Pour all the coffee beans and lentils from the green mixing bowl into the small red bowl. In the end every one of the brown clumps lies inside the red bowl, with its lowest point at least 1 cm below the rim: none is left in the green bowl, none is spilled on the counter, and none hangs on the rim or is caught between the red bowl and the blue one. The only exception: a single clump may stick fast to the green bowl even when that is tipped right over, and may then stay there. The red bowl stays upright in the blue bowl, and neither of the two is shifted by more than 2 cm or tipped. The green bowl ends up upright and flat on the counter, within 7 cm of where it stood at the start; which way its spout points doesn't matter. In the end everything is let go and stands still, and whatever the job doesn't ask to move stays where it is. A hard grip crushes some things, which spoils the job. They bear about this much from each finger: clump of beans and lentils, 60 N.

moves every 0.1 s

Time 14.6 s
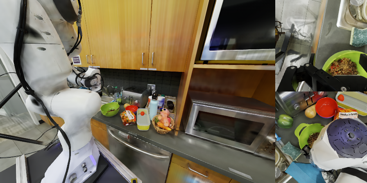C520 R402594422483597517525488596087e424455325

R500500500502488498461
R500500500504476496461
R500500500507458493464
R501500500510446491475
R501500500511438489485
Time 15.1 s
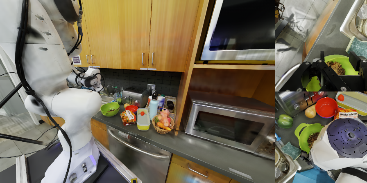C520 R402594422482597517484480597051e425455325

R502501500512434488495
R502501500512433487500
R502501500513432487500
R502501500512438489500
R502501500510445490500
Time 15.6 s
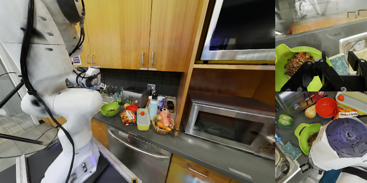C520 R401594422482597517421476556048e427455326

R504501500504457490500
R505500499499466488500
R505499499494473488500
R506497500490476487500
R508496501488479487500
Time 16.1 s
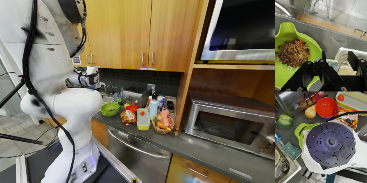C520 R402594421491599508401490513048e427455327

R509497502486480487500
R508498501485482487500
R508499502484483487500
R508499502483483487500
R509499503482484487500
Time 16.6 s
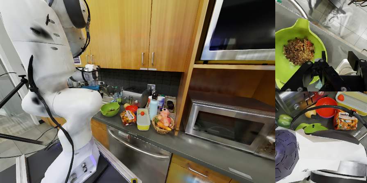C520 R404592420506599490401505491048e427457335

R509499503481484488500
R509500504480485488500
R509500504479485488500
R509501505478485489500
R508501505478486489500
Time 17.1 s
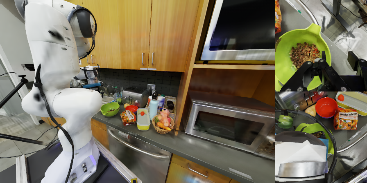C520 R407592419523592469405514471048e426461348

R507502505477487489500
R506502505477487489500
R505502505477488489500
R505502506476489490500
R505502506476489490500
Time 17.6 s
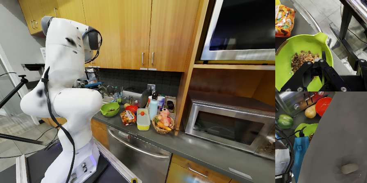C520 R409592418539577450412515454048e424469365

R505502507478491490500
R504502507480493490500
R503501507486495493500
R503500507492496495500
R503498506496497497500
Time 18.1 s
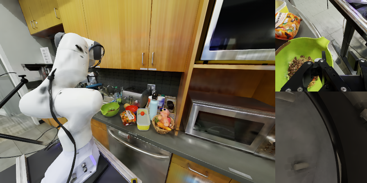C520 R410595419548563439416512446048e421480377

R504495505498498498500
R505493503498498498500
R505493503499498498500
R504496502
R503498501
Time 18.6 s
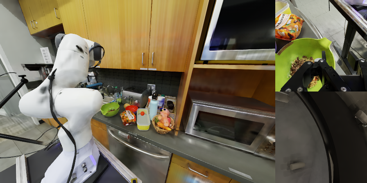C520 R410593420550561439417512445048e420480378

hold
hold
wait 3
R500512499
R501524498
R503534496
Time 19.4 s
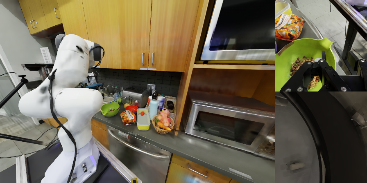C520 R411595420551560439418512444048e420481378

R504538495
R504537495
R503529495
R501523496
R500518497503501500500
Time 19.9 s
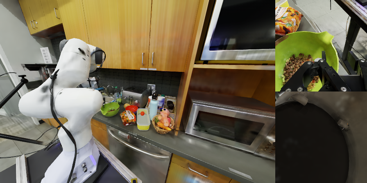C520 R413605418551559438418511443048e420486382

R500516497503501500500
R500515497504502500500
R500514497504502500500
R500514497504502500500
R500514497503502500500
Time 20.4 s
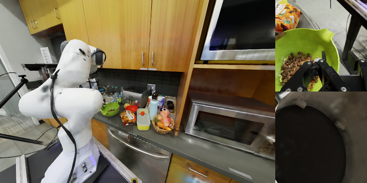C520 R413608418551559438418511443048e420487383

R499512498503502500500
R499511498503501500500
R499510499504501500500
R499508499504501500460
R498507499504502500460
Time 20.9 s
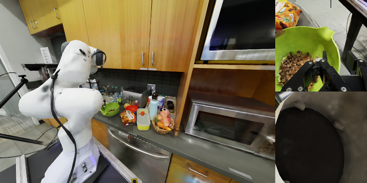C520 R414610418551559438418510443040e420488384

R498506498504502500460
R498506498504502500466
R499505498503502500476
R500502498502501500486
R500499499501501500495
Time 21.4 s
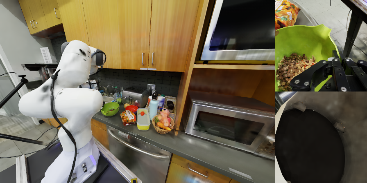C520 R413612417551561439418512444006e420488384

R500499499501500500495
R500499499500500500495
hold
hold
hold
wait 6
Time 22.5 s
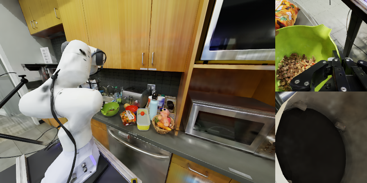C520 R413612417550561439418513445006e420487383

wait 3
R501491500
R501484500
R505470499502497502495
R508457499503495503495
R516451497506489507495
R523451495509484510495
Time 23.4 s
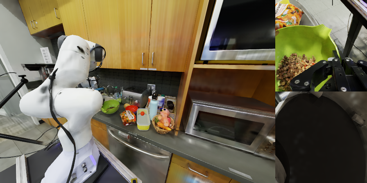C520 R415603417551565443420511441006e422480377

R529459494511480512495
R532466492512478514495
R534473491512478515495
R535478492511478516495
R536481494511477516495
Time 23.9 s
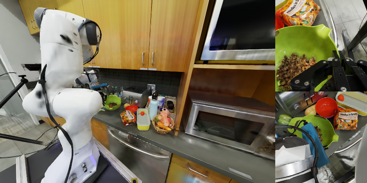C520 R425594415549579464435506424006e426464355

R537482497510477516495
R537483499510477517495
R538483502509477517495
R539484504508477518495
R539485506508478519495
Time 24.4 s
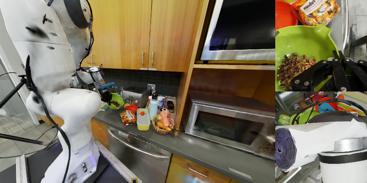C520 R440592414540590483458502409006e429456334

R538487507507479520495
R535489509506481519495
R525489510505485515495
R520490513504487513495
R516491514504489511495
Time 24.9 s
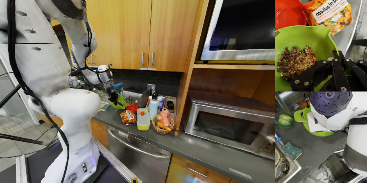C520 R453591413525596492477498403006e431455324

R514492516504490510495
R514492516504492509495
R509492515504495507495
R507492515504496506495
R507492515504496506495
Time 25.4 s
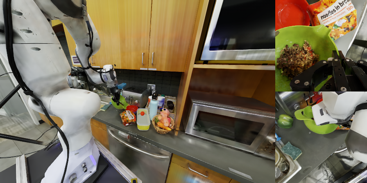C520 R457591413519598494486497401006e433455324

R508493515503496506495
R509493516503497506495
R510493516503497506495
R508493517504498505495
R506493518504498504495
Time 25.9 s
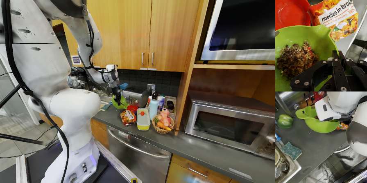C520 R460591413515599494490496401006e434455324

R504493518504499503495
R502493517503500503495
R502493517503500502495
R502493517503500502495
R502494516503500502495
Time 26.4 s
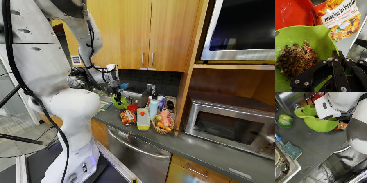C520 R460590415514599496491498400006e434455324

R502496512
R501499507
R500502503
R498502501
R498502500
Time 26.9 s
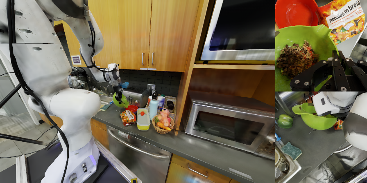C520 R461589417513599498491499400006e434455325

R498501499
hold
hold
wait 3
R501497500500502504495
R502495501499504509495
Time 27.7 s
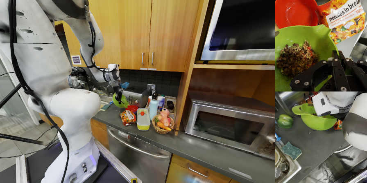C520 R461590417511599498489499401006e435455325

R505491502499506515495
R509488502498507520495
R510486502498508522495
R509486503498508524495
R508488504498508523495
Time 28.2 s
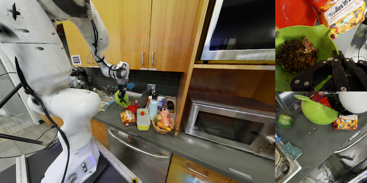C520 R464585418485599500478496402006e438455326

R506489505498507522495
R506492505498506520495
R506493505499506519495
R506494504499507518495
R506495503500508518495
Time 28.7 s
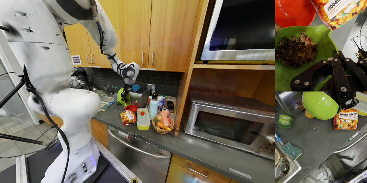C520 R466582420462592504469492405006e441456330

R506496502500508517495
R505496502501509517495
R504497501502509517495
R503497501502509517495
R503498500503509517495
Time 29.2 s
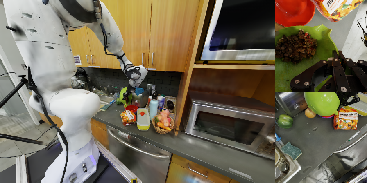C520 R468581421446583514458488410006e444457334

R503498499503509516495
R503499499504509516495
R503500498504509516495
R502501498505509517495
R502502497506509517495
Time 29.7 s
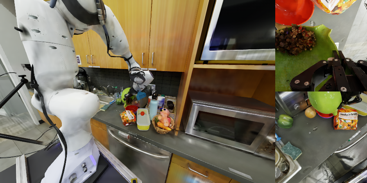C520 R470582422436571528448486416006e447458338

R501502497507509517495
R501503496507508516495
R500503496508508516495
R499503495508509516495
R499503495509509516495
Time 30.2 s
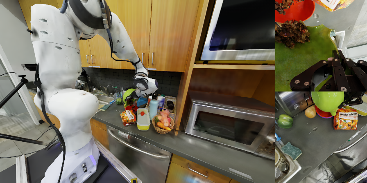C520 R472584422430557543439484422006e451461343

R499503494510509516495
R499503493511509517495
R499503492512509517495
R499501492512508517495
R499499493512507515495
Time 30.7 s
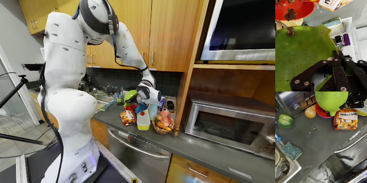C520 R474585420428538558433482428006e457464348

R498498495508504511495
R497497496506502508495
R495495497503500506495
R494493499503499504495
R495492499503499504495
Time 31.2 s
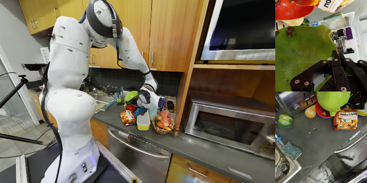C520 R474586419428531562431482430006e460466351

R495492499502499504495
R496494498502499503495
R498497498
R498499499
R498501499
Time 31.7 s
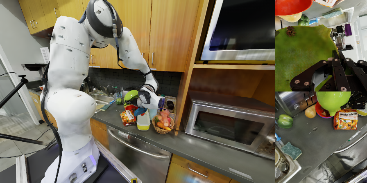C520 R474584419427528563432481429006e460466351

R498502499
R498502499
R499502499
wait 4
R502498498502501502495
R503497498504503505495
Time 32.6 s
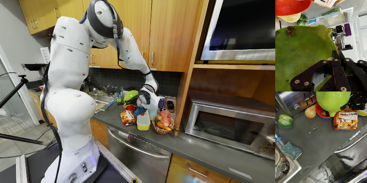C520 R473584419427527563432481429006e461467351

R504495496509506509495
R506494497512508512495
R507493497514510514495
R507492498515511515495
R507490499514511513495
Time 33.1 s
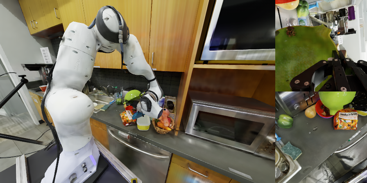C520 R474581417430506571429481432006e468471354

R506489500513510512495
R504492501509507508495
R502495503505505504495
R500497504502503502495
R500497505
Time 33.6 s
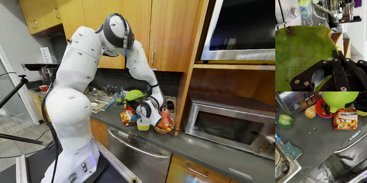C520 R476579416434494575427481434006e473475355

R499497504
R500497504
R500498503
R499498502
R498499501
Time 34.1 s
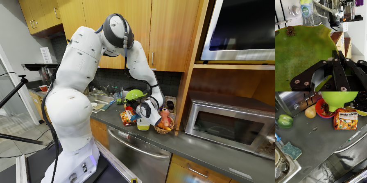C520 R476579417435494576426482435006e473475355

R498499500
hold
hold
hold
hold
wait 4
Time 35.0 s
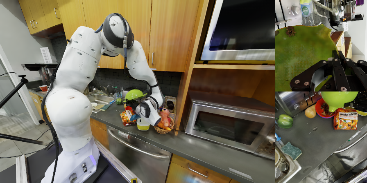C520 R476578417435493576426482435006e472475355

hold
hold
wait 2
R488501501493500495495
R475501502487499489495
R464499504481499485495
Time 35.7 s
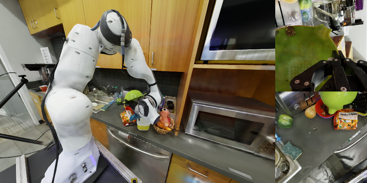C520 R474580417435499576426481436006e470473354

R458493504479499482495
R458489502479500481495
R460489500479500481495
R463490498480500481495
R465493497480499481495
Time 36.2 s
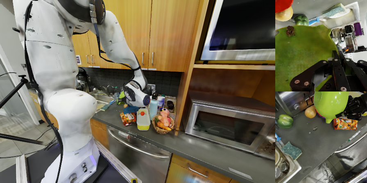C520 R458581420438536570422479442006e447458332

R467496496479499480495
R470498495479498480495
R472499496479498479495
R475500497479497479495
R477501499479497478495
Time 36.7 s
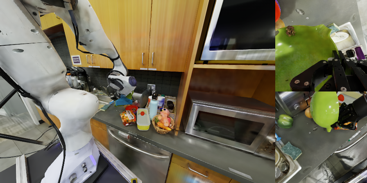C520 R447581420447563557418480446006e435455315

R478502500480497478495
R480503501480498479495
R480504502480498479495
R482505502480498479495
R482506504480498479495
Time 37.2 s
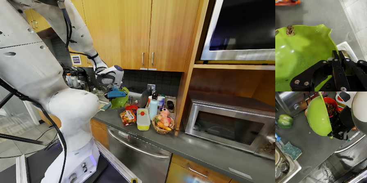C520 R436584418466589532415486449006e426456310

R484505506480498479495
R486505508480498479495
R486507509479498480495
R484509509478497481495
R483511510477497482495
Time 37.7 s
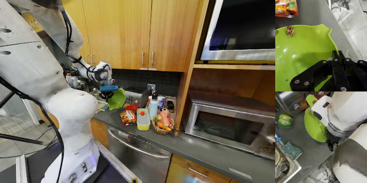C520 R429586416491599508413496451006e420456315

R483511511477497483495
R483512512477498483495
R482513513477498484495
R482514514477498484495
R481514515477498484495
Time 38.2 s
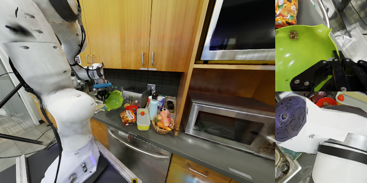C520 R424590414516597480413504451006e424457331

R481516516477498484495
R481517516477499485495
R481520516477499485495
R481523516477499484495
R482527516477499483495
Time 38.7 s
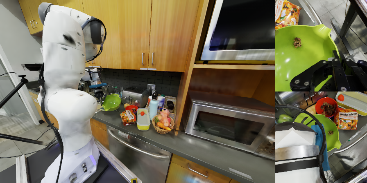C520 R419594414536582456415509448006e433465357

R483531515477499483495
R486535515480499485495
R489536515483500487495
R494531514488500490495
R497526513492500493495
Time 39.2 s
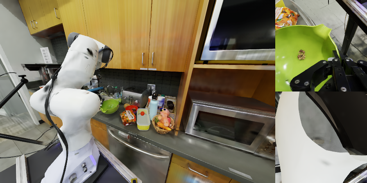C520 R413604414547565441417512446006e433481380

R500521512495499496495
R501516511496499497495
R502514510497498497495
R502511509498498497495
R503512508498498497495
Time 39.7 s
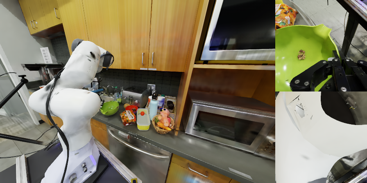C520 R412608415548563439416511446006e433487384

R503513507498498498495
R503515507498498498495
R504513507498498498495
R503511507499498498495
R503509507
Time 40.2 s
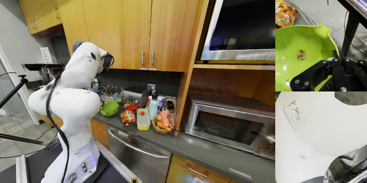C520 R413610415548562439417511446006e433489386

R503508507
R503507507
R503507507
R502507506
R501505503
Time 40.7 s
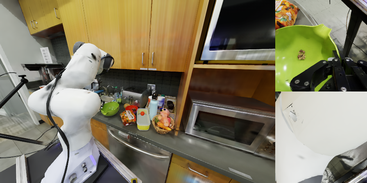C520 R413611417550562440418512445006e432490387

R501503501
hold
hold
hold
hold
hold
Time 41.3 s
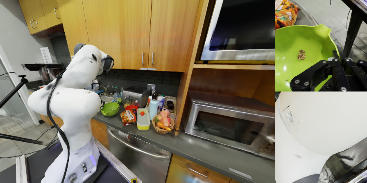C520 R413612417550561439418512445006e432492388

R500499499500500500540
R500499499500500500540
R500499500500500500540
R500500500500500500530
R500500500500500501521
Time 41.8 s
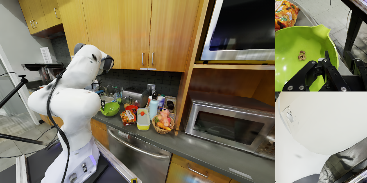C520 R413612417551561439418513445042e432491388

R500500500500500501511
hold
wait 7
R498489501
R497478503
R494460506
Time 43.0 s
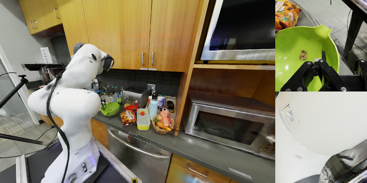C520 R414610418551562440418513444049e432490387

R490445507
R487440507
R487441507
R490459503
R493478499
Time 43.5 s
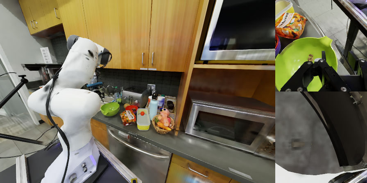C520 R411591423551563441418514444049e430483381

R495492496497501500500
R495499494497501500500
R495500494497502500500
R495501494497502500500
R495501496497501500500
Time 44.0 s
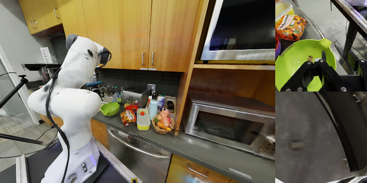C520 R411590422551562440418513444049e430483381

R496502498
R497502500
R498501502
R500500502
hold
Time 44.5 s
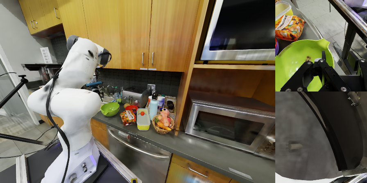C520 R410590421551561439418512444049e430484382

hold
hold
hold
hold
hold
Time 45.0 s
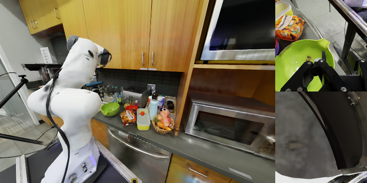C520 R410590422550561439418512445049e430484382

hold
hold
hold
hold
hold
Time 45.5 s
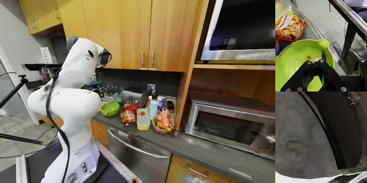C520 R410590422550561439418512445049e430484382

hold
hold
hold
hold
hold
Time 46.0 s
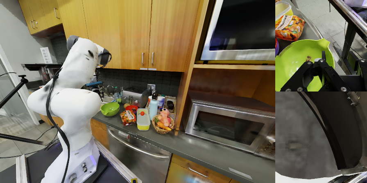C520 R410590422550561439418512444049e430484382

done
